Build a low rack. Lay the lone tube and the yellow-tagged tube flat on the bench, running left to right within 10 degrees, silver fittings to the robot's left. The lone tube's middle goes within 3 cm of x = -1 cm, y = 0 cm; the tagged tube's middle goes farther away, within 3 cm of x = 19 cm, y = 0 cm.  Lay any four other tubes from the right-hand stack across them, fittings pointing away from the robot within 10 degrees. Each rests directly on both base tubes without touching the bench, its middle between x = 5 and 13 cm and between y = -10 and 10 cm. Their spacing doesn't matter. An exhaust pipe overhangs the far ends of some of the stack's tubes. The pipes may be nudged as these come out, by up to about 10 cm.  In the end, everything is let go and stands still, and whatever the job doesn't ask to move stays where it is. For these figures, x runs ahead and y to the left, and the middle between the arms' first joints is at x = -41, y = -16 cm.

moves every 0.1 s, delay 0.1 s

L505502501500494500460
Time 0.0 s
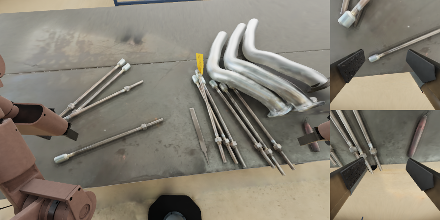C562 R623623287499600501600501502082e643590241 L412622289498600503600502499082e438590244

L508504502500486500460
L515506504500477500478
L521508505500470500489
L525509505500469499495
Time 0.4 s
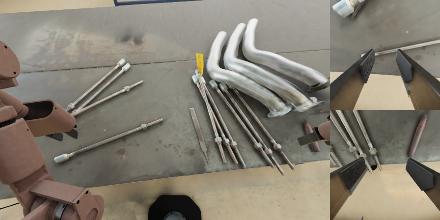C562 R623623287499600501600501502082e643590241 L417624290498600502597502526040e443589243

L526510505500468499500e513502494
L525510505500467499500
L524510504499468500500
L524510505499468500500
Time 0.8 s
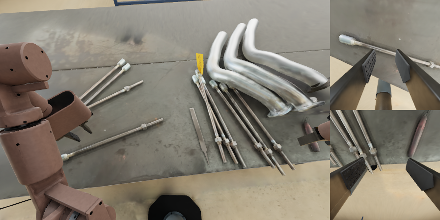C562 R623623287499600501600501502082e643590241 L428627292499600501571500570037e449589241

L524510505500468500500
L524510505500468500500
L524510506500468500500
L523510506500468500500
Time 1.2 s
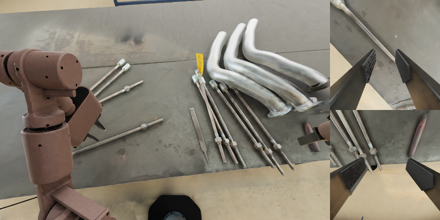C562 R623623287499600501600501502082e643590241 L439631295499600500527500596037e449590240

L524510505500468500500
L523510505500469499500
L522509506500471499500
L516507504500479500500
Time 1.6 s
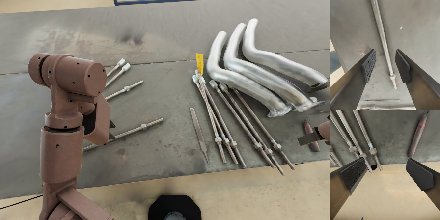C562 R623623287499600501600501502082e643590241 L450634297500600500477501597037e449591240

L510505503500486501500
L504503502500493500500
L500502501
L498502501
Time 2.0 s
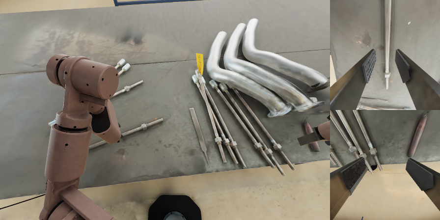C562 R623623287499600501600501502082e643590241 L454636298501600499460501592037e449591240

L498501501
hold
L499501500
hold
L497513501
L496525502500499500500
L496527501
L497524500e479512496
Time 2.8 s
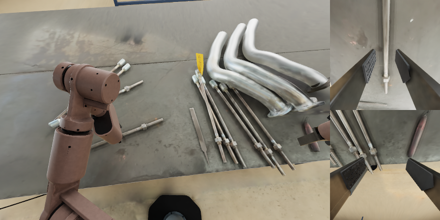C562 R623623287499600501600501502082e643590241 L453643299501600500460501592037e447593238

L498520500e475511498
L496519499
L498510499500500501463
L499503499500499501463
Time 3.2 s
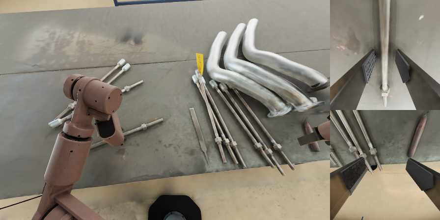C562 R623623287499600501600501502082e643590241 L453650299501600499460501591025e442597237

L500500500500499500488
L500500501500500500488e495500501
L500500500500500500488e495501501
L499490500
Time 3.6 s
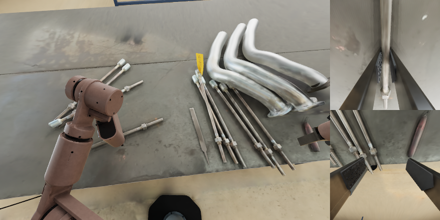C562 R623623287499600501600501502082e643590241 L453651299501600499459501591013e441597237

L500480500
L500477501
L501478501e486493512
L501487501e485496509
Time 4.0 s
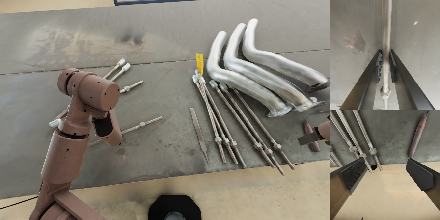C562 R623623287499600501600501502082e643590241 L453644298501600499459502591013e441595239

L498496501
hold
hold
hold
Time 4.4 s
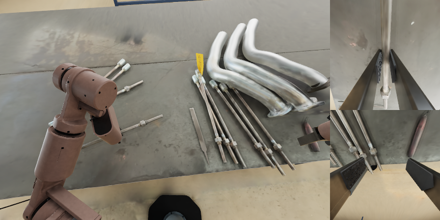C562 R623623287499600501600501502082e643590241 L453642298501600499459501591013e438594241

hold
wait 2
L511500494500504500490
L521500489500508500490
L539501479500514500490
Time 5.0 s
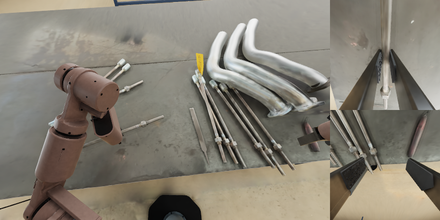C562 R623623287499600501600501502082e643590241 L455641298500600499462501593013e439594240

L552501472500519500490e511506491
L557502468500522500490e511505493
L556503468500523500490
L540511478500515500490
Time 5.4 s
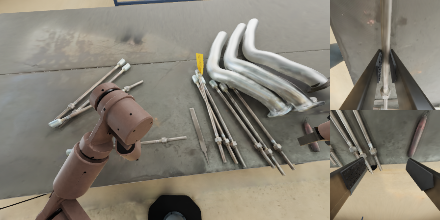C562 R623623287499600501600501502082e643590241 L478641285499600500493500600013e444597236

L522518488500507500490
L508518494e486503502
L502516498e480501507
L498510500500501500517
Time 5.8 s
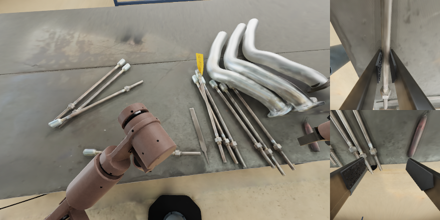C562 R623623287499600501600501502082e643590241 L485648281501600499500501600013e446598235

L498504500500500500517
L499501500500500500507
Le494498505
Le494497505
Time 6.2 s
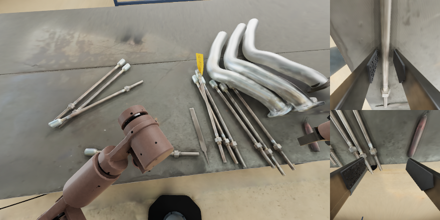C562 R623623287499600501600501502082e643590241 L484649281500600499500501600029e443598235

hold
hold
hold
hold
R489501504502499498460 L501488500
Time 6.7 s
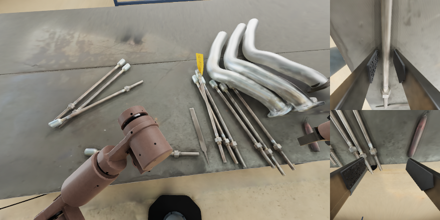C562 R623623287499600501600501502082e642590241 L484650281500600499500501600029e442598237

R479501509505498497460 L500476500
R462502515509496495469 L486464503
R450503520512496492481e475499508 L472455506
R441503522513494491492e470496510 L453468510e469490518
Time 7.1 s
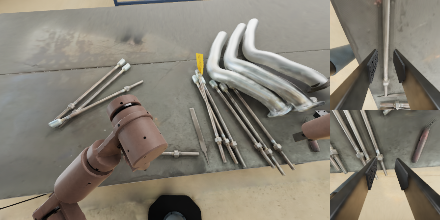C562 R612624291505599511600494504032e635591242 L481638282500600499500501600029e440595240

R440502524513493491500 L440482512e453495514
R437502524513494491500 L432488512
R438502523514493491500 L432489513
R436501523514493491500 L431489513
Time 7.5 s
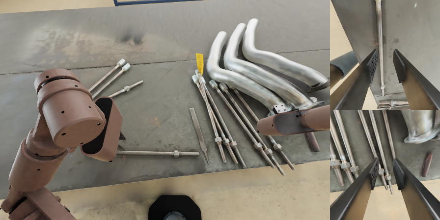C562 R584625303518592534597477510028e617589245 L453629287500600499501501600029e422592245

R436502523513494491500 L431489512
R437501523514494491500e451489501 L434489511
R436501523514494491500e451487499 L437490511
R437501522513494491500 L454492508
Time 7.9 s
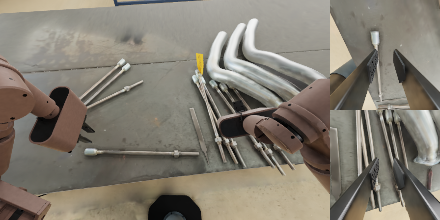C562 R562627312526582551593464511028e600587245 L429626291500600499501501600029e406590245

R439501522513494491500 L469494505
R456510518510495493500 L485497503
R472517513507496495500 L495499501
R494521508504498497500
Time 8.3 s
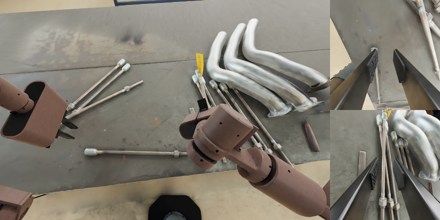C562 R541629321530569566587452510028e582582242 L418624293500600500500500600029e397587245

R505520503
R506512502e506501502
R503504501e502497504
hold
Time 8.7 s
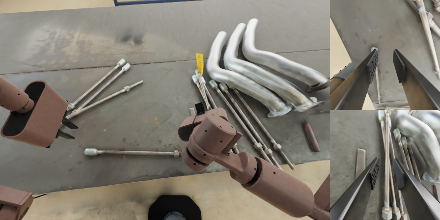C562 R541636323530567568586451510028e581584241 L418624293500600500500500600029e397587245

hold
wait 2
R507507501
R514515503
R516518504
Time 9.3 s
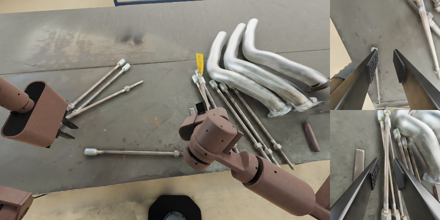C562 R544638324530567568586450510028e583584241 L418624293500600500500500600029e397587245

R514517503
R511515502
R509514502
R505508501500501500472
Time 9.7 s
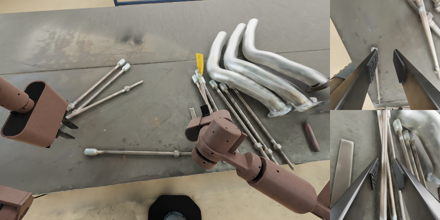C562 R548644325530567568586451510028e587587241 L418624293500600500500500600029e397587245

R502503500500501499472
R500501500500500499488
R500500500500500500488
R500500500500500500488
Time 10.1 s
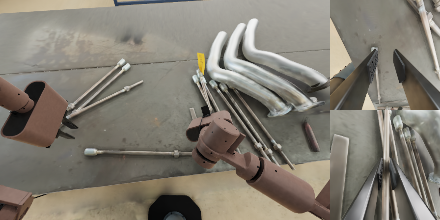C562 R549645325531566568586450509013e587587241 L418624293500600500500500600029e397587245

R500487500
R500473500
R500469501
R500471501
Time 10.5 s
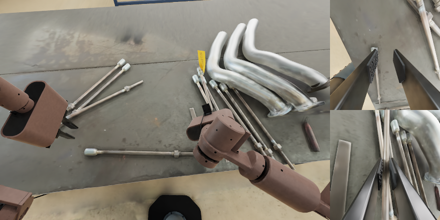C562 R549639324531567568586450510013e588586242 L418624293500600500500500600029e397587245

R500483501
R500495501e502495505
hold
hold
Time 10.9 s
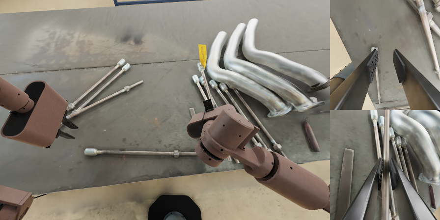C562 R548633324531567568586450510013e588584244 L418624293500600500500500600029e397587245

hold
hold
R491500501500494500490
R482500502499489500490
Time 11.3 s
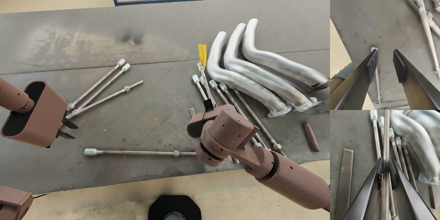C562 R548633324530567568586450511013e589583245 L418624293500600500500500600029e397587245

R468501504499481500490
R456502505500474500490
R451502504500470499490
R449502504499469499490
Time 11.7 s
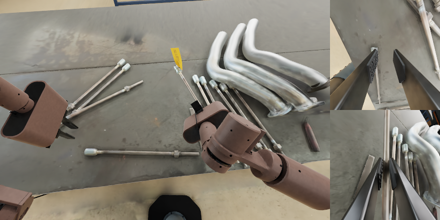C562 R533634326508568573577449539013e593584246 L418624293500600500500500600029e397587245

R449501505499470500490
R449501505499470500490
R449501505499470500490
R449501505499470500490
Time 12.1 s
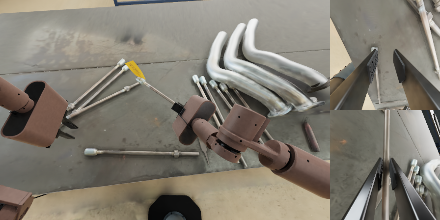C562 R510635327474569568549449570013e598580250 L418624293500600500500500600029e397587245

R449501504499470500490
R449501504498470500490
R457504505498476501490
R462507503497481502490
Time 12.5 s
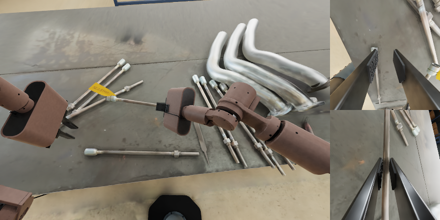C562 R490637329449570549510448585012e594573253 L418624293500600500500500600029e397587245

R479515500497491502490
R489518498497499503490
R497517499
R499515498
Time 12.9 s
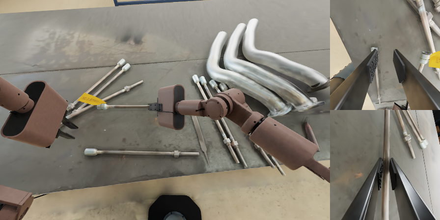C562 R483643330441570540499450587013e583570251 L418624293500600500500500600029e397587245

R499507499499501500514
R499500499499501500509
R499498500
hold
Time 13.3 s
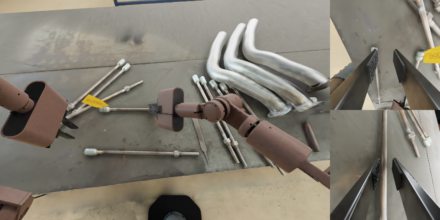C562 R482645329441570540501451587023e581571250 L418624293500600500500500600029e397587245

hold
hold
R501489494
R501479488
R517476488498506500500
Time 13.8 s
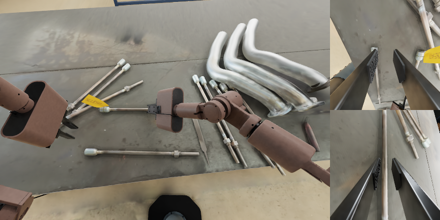C562 R481640326441570540502452588022e587571252 L418624293500600500500500600029e397587245

R533477490494515500500
R547484497492521499500
R554491503489525500500
R557494504488527501500
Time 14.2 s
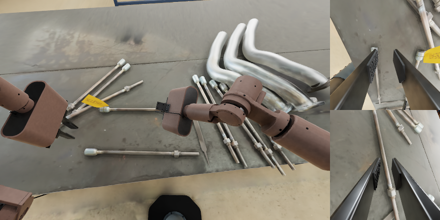C562 R495633324451575545527464589022e599571256 L418624293500600500500500600029e397587245

R557494503487528501500
R557494503487528501500
R556494503487528501500e514502501
R556493502487528502500e512502501
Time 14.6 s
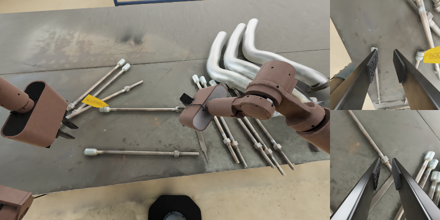C562 R522630325472584546567483572022e608570258 L418624293500600500500500600029e397587245

R555494502486529502500
R553496502486528502500
R551496501487527502500
R538506501491519501500
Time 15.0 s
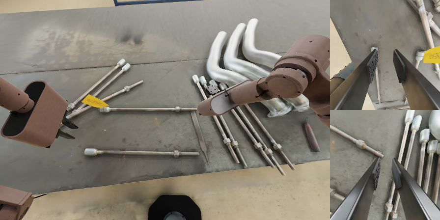C562 R542629325485591538590497543022e612569258 L418624293500600500500500600029e397587245

R525516501494511500500
R512521500497505500500
R504523500
R501514499
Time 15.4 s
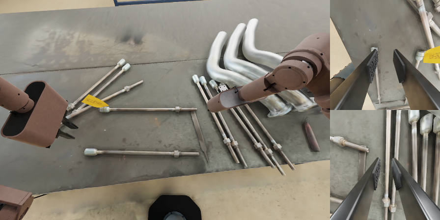C562 R550635326490594533596500530022e614570258 L418624293500600500500500600029e397587245

R501504499
hold
hold
R501510500
R502519501
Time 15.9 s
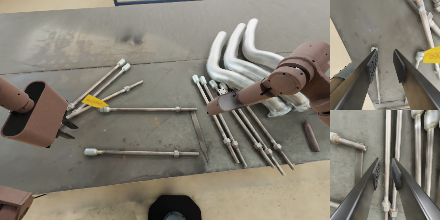C562 R551638326490594532596500529022e614572257 L418624293500600500500500600029e397587245

R502521500
R502519499
R501516499
R500515500
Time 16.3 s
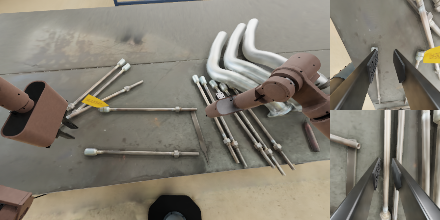C562 R552645326490594533596500529022e615575256 L418624293500600500500500600029e397587245

R500509500500501500478
R501503499500501500478
R500500499500500500488
R500501500500500500488
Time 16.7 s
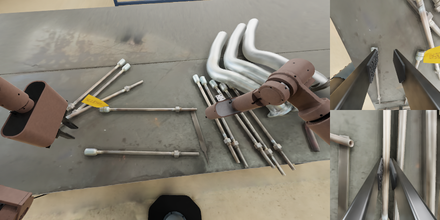C562 R552649326491594533596500529013e614576255 L418624293500600500500500600029e397587245

R500500500500500500488
R500487499
R500474500
R500469501
R499470502
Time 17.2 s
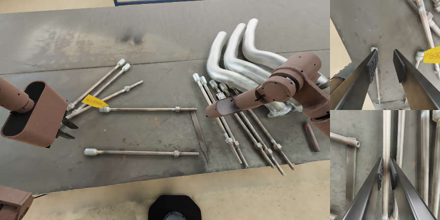C562 R552643325491594532596500529013e615574256 L418624293500600500500500600029e397587245

R500483501
R500494501
hold
hold
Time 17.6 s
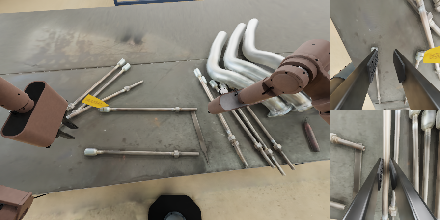C562 R552637326491594532596500529013e615571258 L418624293500600500500500600029e397587245

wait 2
R487499497499501503490
R475499494499502506490
R455499488498504511490
R440499483498506514490
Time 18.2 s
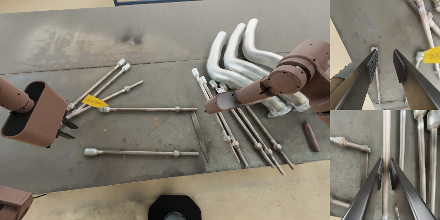C562 R545636325486594532597506525013e612572257 L418624293500600500500500600029e397587245

R433499480498506515490
R430499480498505516490
R430499480498505516490
R431498479497506516490
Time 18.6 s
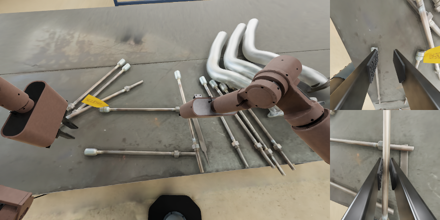C562 R514635316465588532594532515013e599578252 L418624293500600500500500600029e397587245

R431498479497506516490
R430498480498505516490e464513478
R430499479498505516490
R431500479497506516490
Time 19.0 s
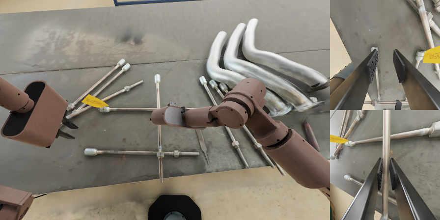C562 R489634310450580533586551506013e588583245 L418624293500600500500500600029e397587245

R453510484498504510490
R475521490499501505490
R490520495
R497517497e502499501
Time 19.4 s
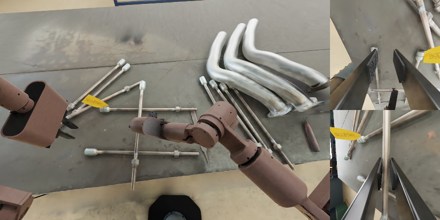C562 R473641305442574534579562500013e579585238 L418624293500600500500500600029e397587245

R499509499500500500514e504497505
R501504501500500499509
R500501500
hold
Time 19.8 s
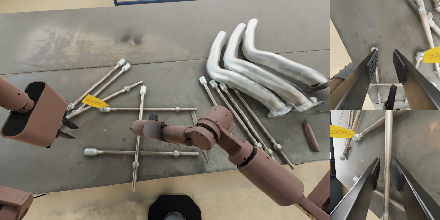C562 R472643305442574534579562500023e579585239 L418624293500600500500500600029e397587245

hold
hold
hold
R508491500
R515482500
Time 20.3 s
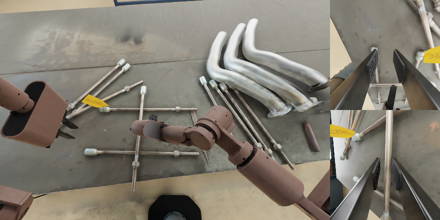C562 R472642304442574534579562500022e581585239 L418624293500600500500500600029e397587245

R533479505501498497505
R549478509501497493505
R560485514502496488500
R565492517503495486500
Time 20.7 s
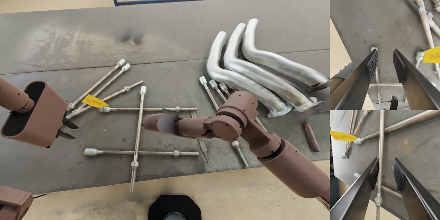C562 R487634306446578532583556503026e591585244 L418624293500600500500500600029e397587245

R566494518503495485500
R567495518502495485500
R567495517502495485500
R567494518502495485500
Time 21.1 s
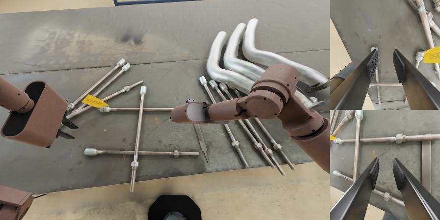C562 R514632312461587531592537513026e604579252 L418624293500600500500500600029e397587245

R567493518502495485500
R567494517503495485500
R565494517503495485500
R564495516502495486500
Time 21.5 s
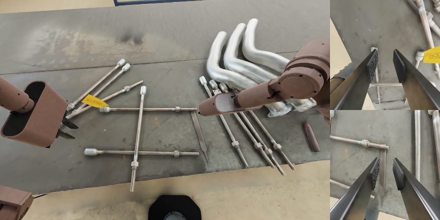C562 R541629319479592531596515522026e616572257 L418624293500600500500500600029e397587245

R548505513501497490500e518498500
R534517509501498493500e510507496
R516523503500499496500
R505523500
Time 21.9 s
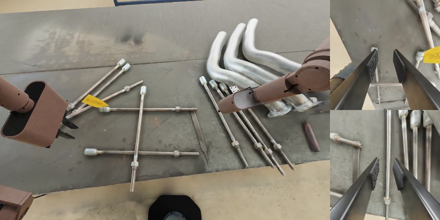C562 R560634324490594532596500527026e623571257 L418624293500600500500500600029e397587245

R501513500
R500505499
hold
hold
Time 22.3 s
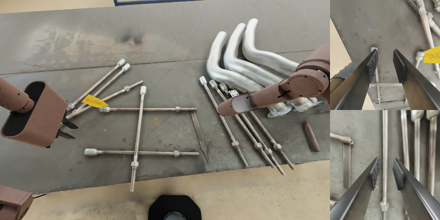C562 R561638324491594532596500527026e623573256 L418624293500600500500500600029e397587245

R499509500
R499518500500499500500
R499521499
R500519499
R500517499
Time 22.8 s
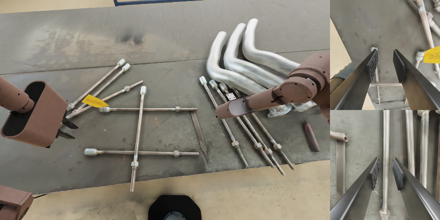C562 R560644324491594532596500528026e623575255 L418624293500600500500500600029e397587245

R500516499
R500509499500500500473
R500503499500500500473
R500500500500500500488
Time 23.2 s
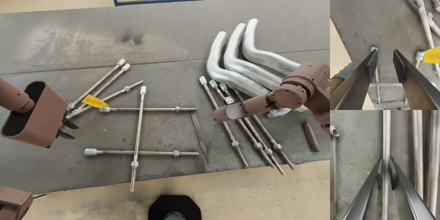C562 R560649324491594532596500528012e623577254 L418624293500600500500500600029e397587245

R500500500500500500488
R500500500500500500488
R500487500
R500474500
R499469501
R500470502
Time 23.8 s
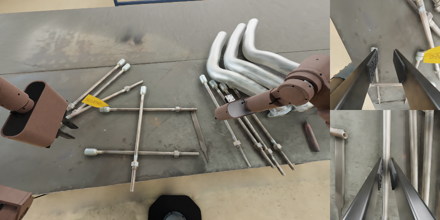C562 R559643323491594532596500528012e623575255 L418624293500600500500500600029e397587245

R500482501
R500494501
hold
hold
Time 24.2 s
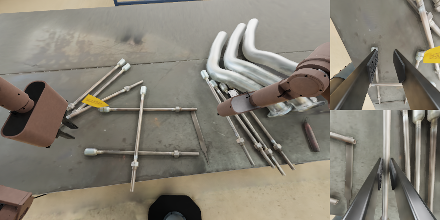C562 R560637323491594532596500528012e622573256 L418624293500600500500500600029e397587245

hold
R488499498500501503490
R475499495500502505490
R456499490499504508490
R441498486498505512490
R433498485498505513490
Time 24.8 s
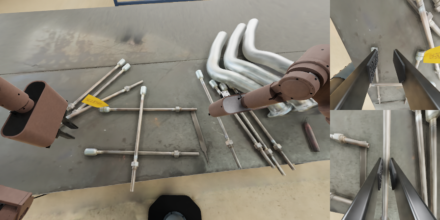C562 R547636321484593532597509523012e617574256 L418624293500600500500500600029e397587245

R431499484498506513490
R429498483498506513490
R430498483498505514490e459513485
R430498484498505514490e460513482
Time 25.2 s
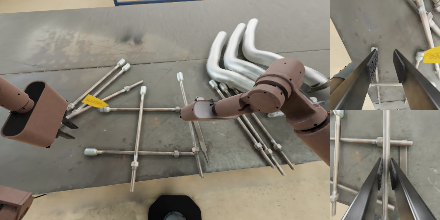C562 R519635315469589532595529513012e602578252 L418624293500600500500500600029e397587245

R429498483498506514490
R432499482498506513490
R433499483498506513490
R454509487498503509490
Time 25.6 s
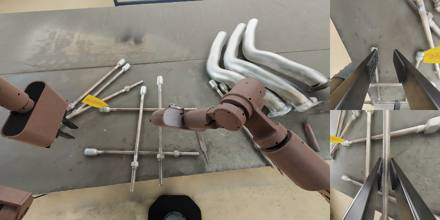C562 R490635309455582534588547503012e587582245 L418624293500600500500500600029e397587245

R475519492499501504490
R491521497
R498517499e503500501
R499509499500500500514e505498504
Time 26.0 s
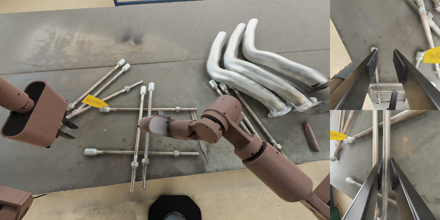C562 R481643306451580533585553499012e581584241 L418624293500600500500500600029e397587245

R501503501501500500509
hold
hold
hold
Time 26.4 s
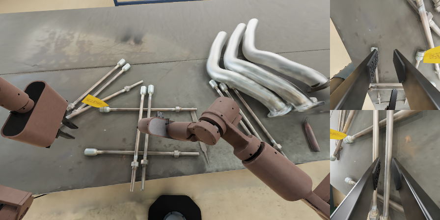C562 R480643306450580534585553500022e582583242 L418624293500600500500500600029e397587245

hold
R507490500
R514479500
R536476504501497496500
R555477507501495493500
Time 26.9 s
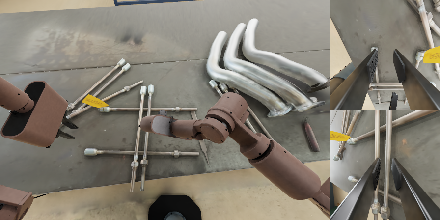C562 R485637306450580533585552501022e586583243 L418624293500600500500500600029e397587245

R567486512502494490500
R571493514503492488500
R573496514503492488500
R574497514503493488500
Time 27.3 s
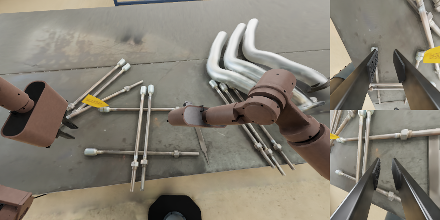C562 R512632310459586531591539512022e604581251 L418624293500600500500500600029e397587245

R574496514502493488500
R573495513502493488500
R574496514503493488500
R573496513503492488500
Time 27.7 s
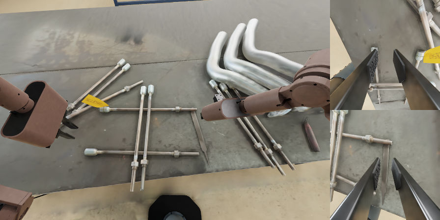C562 R541630315471591530594522525022e622576254 L418624293500600500500500600029e397587245

R573495513502493488500e537491498
R573495513502494488500e535492496
R555506509502495491500
R540516506501496494500
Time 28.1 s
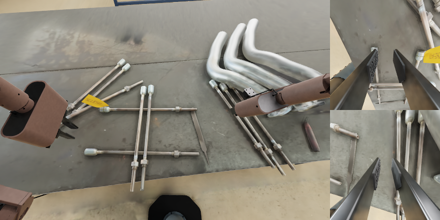C562 R570629320483594531593504537022e637572254 L418624293500600500500500600029e397587245

R522522503500498497500
R508525501
R502516499
R501505499
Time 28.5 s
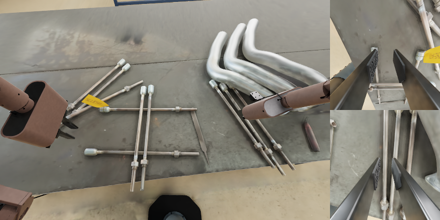C562 R578637321486594531592501539022e642574251 L418624293500600500500500600029e397587245

hold
hold
R500509500
R499519499
R499521498
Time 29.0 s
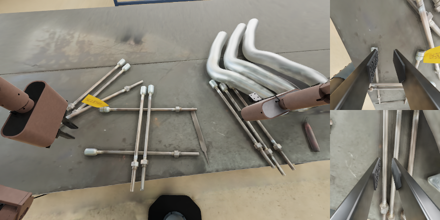C562 R578640321486594531592501539022e642575250 L418624293500600500500500600029e397587245

R499519499
R500517499
R500515499
R500508499500499500478
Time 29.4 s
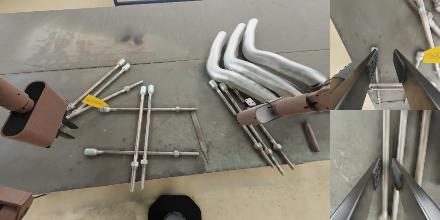C562 R578647321486594531592501539022e641579249 L418624293500600500500500600029e397587245

R500503499500499500478
R500501500500500500488
R500500500500500500488
R500500500500500500488
R497497494
R493493488
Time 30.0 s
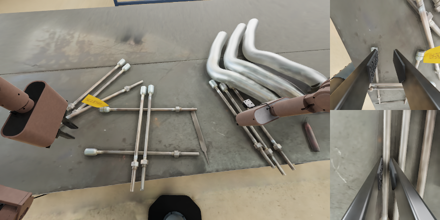C562 R578648320486594531592500540013e641579248 L418624293500600500500500600029e397587245

R488492480
R485492474
R485484473
R485476475
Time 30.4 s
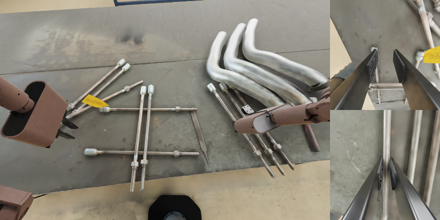C562 R573645311486594530592501539013e641580247 L418624293500600500500500600029e397587245

R490477483
R493481489
R497490496e496500501
R498496500
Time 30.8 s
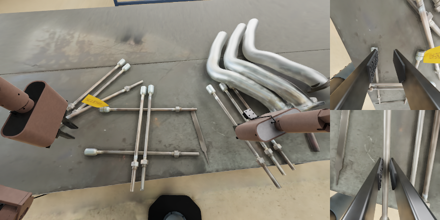C562 R570637304487594530592500540013e641579249 L418624293500600500500500600029e397587245

hold
hold
hold
hold
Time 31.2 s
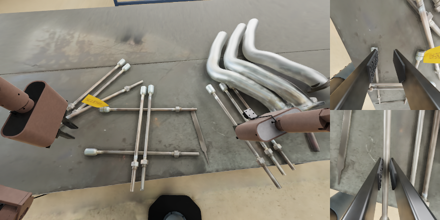C562 R569637304486594530592500540013e640579249 L418624293500600500500500600029e397587245

hold
R488500500500502502490
R476499500499504504490
R456499500499506507490
R440498501498508509490
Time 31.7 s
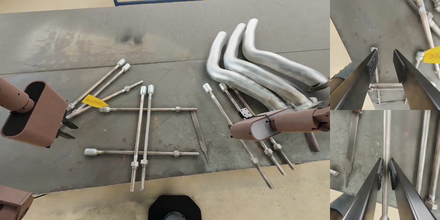C562 R562636304484594531593504536013e634580249 L418624293500600500500500600029e397587245

R432498500498508510490
R428497500498508511490
R429497499498508511490
R429497499498509511490
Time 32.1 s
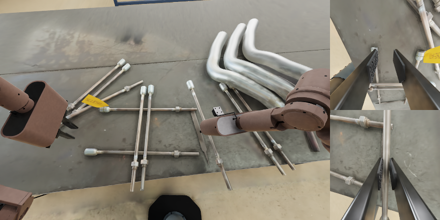C562 R535636305474592531596519522013e615584250 L418624293500600500500500600029e397587245

R428497499498509511490e444505489
R429497499497509511490e445501487
R430498498497509511490
R431498498498508511490
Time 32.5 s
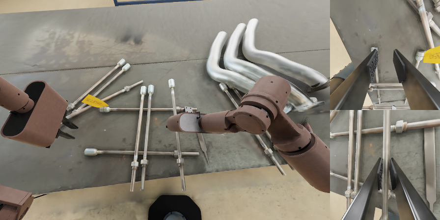C562 R506635306465588533593535507013e594585246 L418624293500600500500500600029e397587245

R454508498499505507490
R477520497499502503490
R491520499
R498517498e503499502
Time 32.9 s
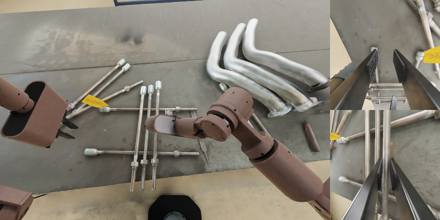C562 R490640306460585534590543500013e582584242 L418624293500600500500500600029e397587245

R499509499500499500514e505497505
R501503501500499499509
hold
hold
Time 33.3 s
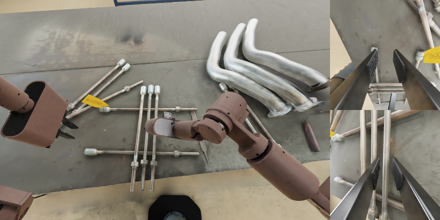C562 R489643305459585534590543500023e583583242 L418624293500600500500500600029e397587245

hold
hold
R506489500
R512477500
R534474503501498497505
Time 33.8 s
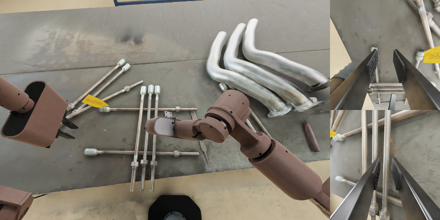C562 R490640305459585533590543501022e585583243 L418624293500600500500500600029e397587245

R554477505502495494505
R567486508502494492500
R573494510502494491500
R575497510502494490500
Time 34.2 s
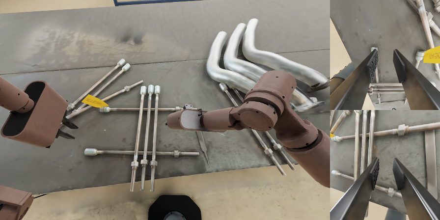C562 R512632307464588532593535509026e600583249 L418624293500600500500500600029e397587245

R575497509502493490500
R575496509502493491500
R576497509502494491500
R575497508502494490500
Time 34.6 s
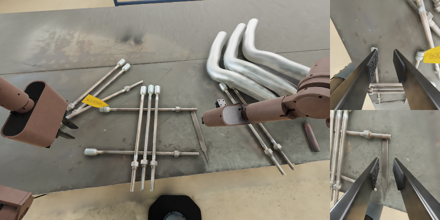C562 R543630310473591531595521521026e622580252 L418624293500600500500500600029e397587245

R575497509502494490500
R574496509501494490500e543492493
R575496508501494490500e542492490
R557505506502496493500
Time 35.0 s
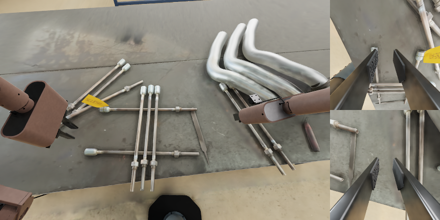C562 R573628313483593531595507532026e640576250 L418624293500600500500500600029e397587245

R542516504501497495500
R522523502500498497500
R508525500
R502515499
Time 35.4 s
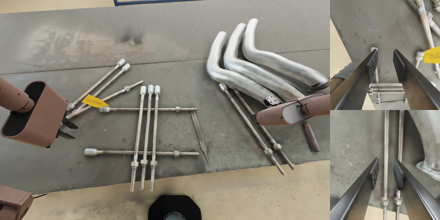C562 R588635315488594532593500536026e650576246 L418624293500600500500500600029e397587245

R501505499
hold
hold
R501509501
R501518501
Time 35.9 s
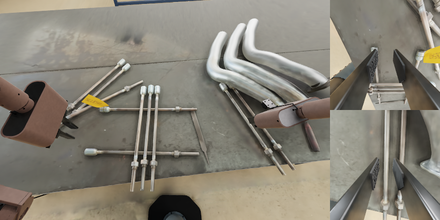C562 R588638314488594532593500536026e650578245 L418624293500600500500500600029e397587245

R501521499
R501519499
R500517499
R500515499
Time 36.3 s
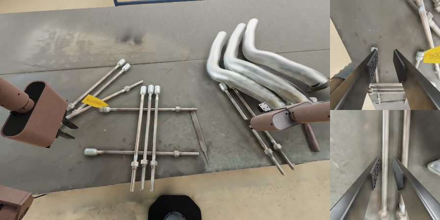C562 R588646315488594532593500536026e650581243 L418624293500600500500500600029e397587245

R500509499500500500473
R500503499500500500473
R500500500500500500488
R500500500500500500488
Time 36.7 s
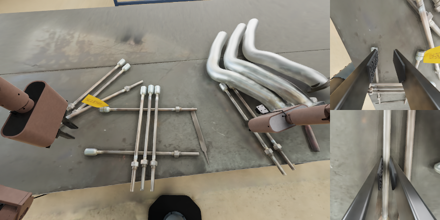C562 R588648315488594532593500536012e650583242 L418624293500600500500500600029e397587245

R500501499500500500488
R497496494
R493492489
R487492480
R483493474
R483484474
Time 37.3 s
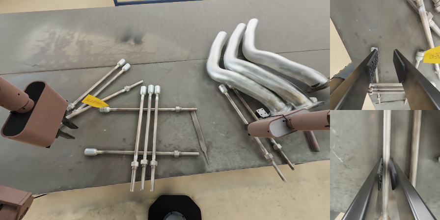C562 R584646307488594532594500535012e649583242 L418624293500600500500500600029e397587245

R484476476
R488477484
R492481490
R496490496
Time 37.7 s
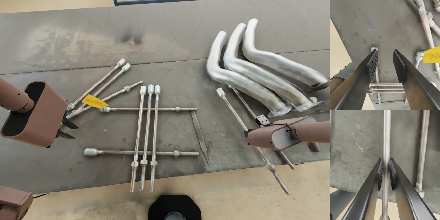C562 R579638299488594531593500536013e648582243 L418624293500600500500500600029e397587245

R498496499
R500499500
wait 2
R487499501500501502490
R475499502499503503490
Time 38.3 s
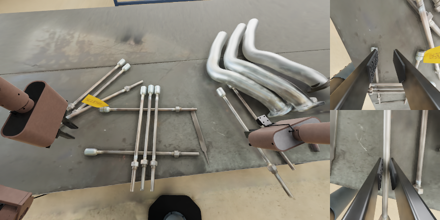C562 R577637298488594531594501535013e645582244 L418624293500600500500500600029e397587245

R455498503499505505490
R440498505499507507490
R431497504499507508490
R428497504498508509490
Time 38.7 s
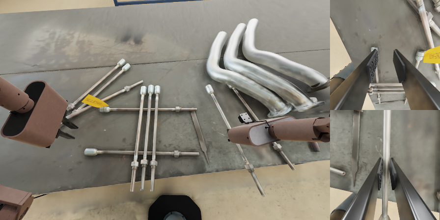C562 R559636300483593531596508526013e632585247 L418624293500600500500500600029e397587245

R427497504498508509490
R427497503499507508490
R428497503499507508490
R427496503498508509490
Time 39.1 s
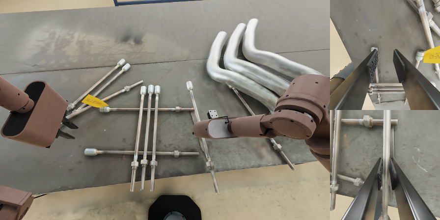C562 R530636303476592532597520513013e608586248 L418624293500600500500500600029e397587245

R429497503498508509490
R431498503499508508490
R453508501499504505490
R475519499499501502490
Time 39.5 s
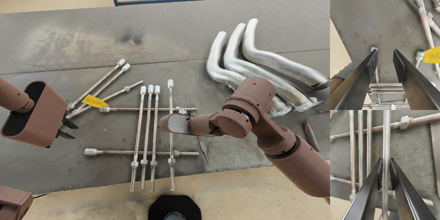C562 R502636304469589534595532501013e588583245 L418624293500600500500500600029e397587245

R491519499
R498516498
R499509499500500500514
R500504500500500500509e505497504
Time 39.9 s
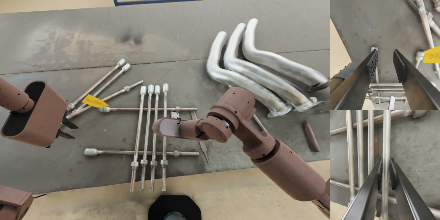C562 R499643304469589533594533500016e584583243 L418624293500600500500500600029e397587245

Re505496505
hold
hold
hold
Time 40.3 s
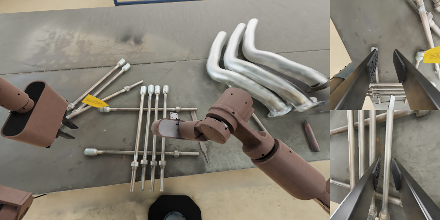C562 R497643304468589533594533501022e584582244 L418624293500600500500500600029e397587245

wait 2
R504488500
R509475500
R527464498
R544458494
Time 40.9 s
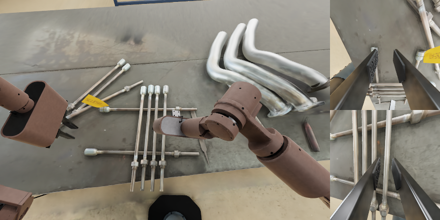C562 R503634303468589533594533501022e590582246 L418624293500600500500500600029e397587245

R554462494
R558468493
R547477494
R532485496
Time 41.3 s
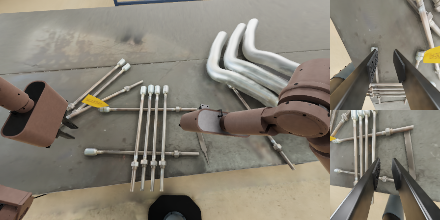C562 R522621300468589533594533500022e603582250 L418624293500600500500500600029e397587245

R515493499
R505498501
hold
hold
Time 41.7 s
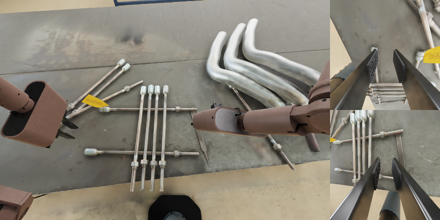C562 R527618300468589534594533501022e609582251 L418624293500600500500500600029e397587245

hold
hold
hold
hold
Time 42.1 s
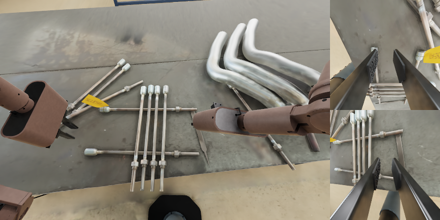C562 R528618300468589534594533501022e609582251 L418624293500600500500500600029e397587245

hold
hold
hold
hold
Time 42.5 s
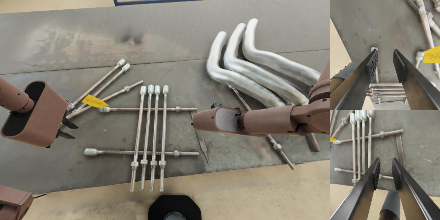C562 R528618300468589534594533501022e609582251 L418624293500600500500500600029e397587245

hold
hold
hold
hold
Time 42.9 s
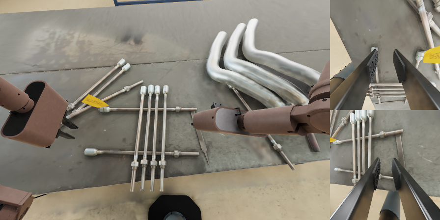C562 R528618300468589534594533501022e609582251 L418624293500600500500500600029e397587245

done
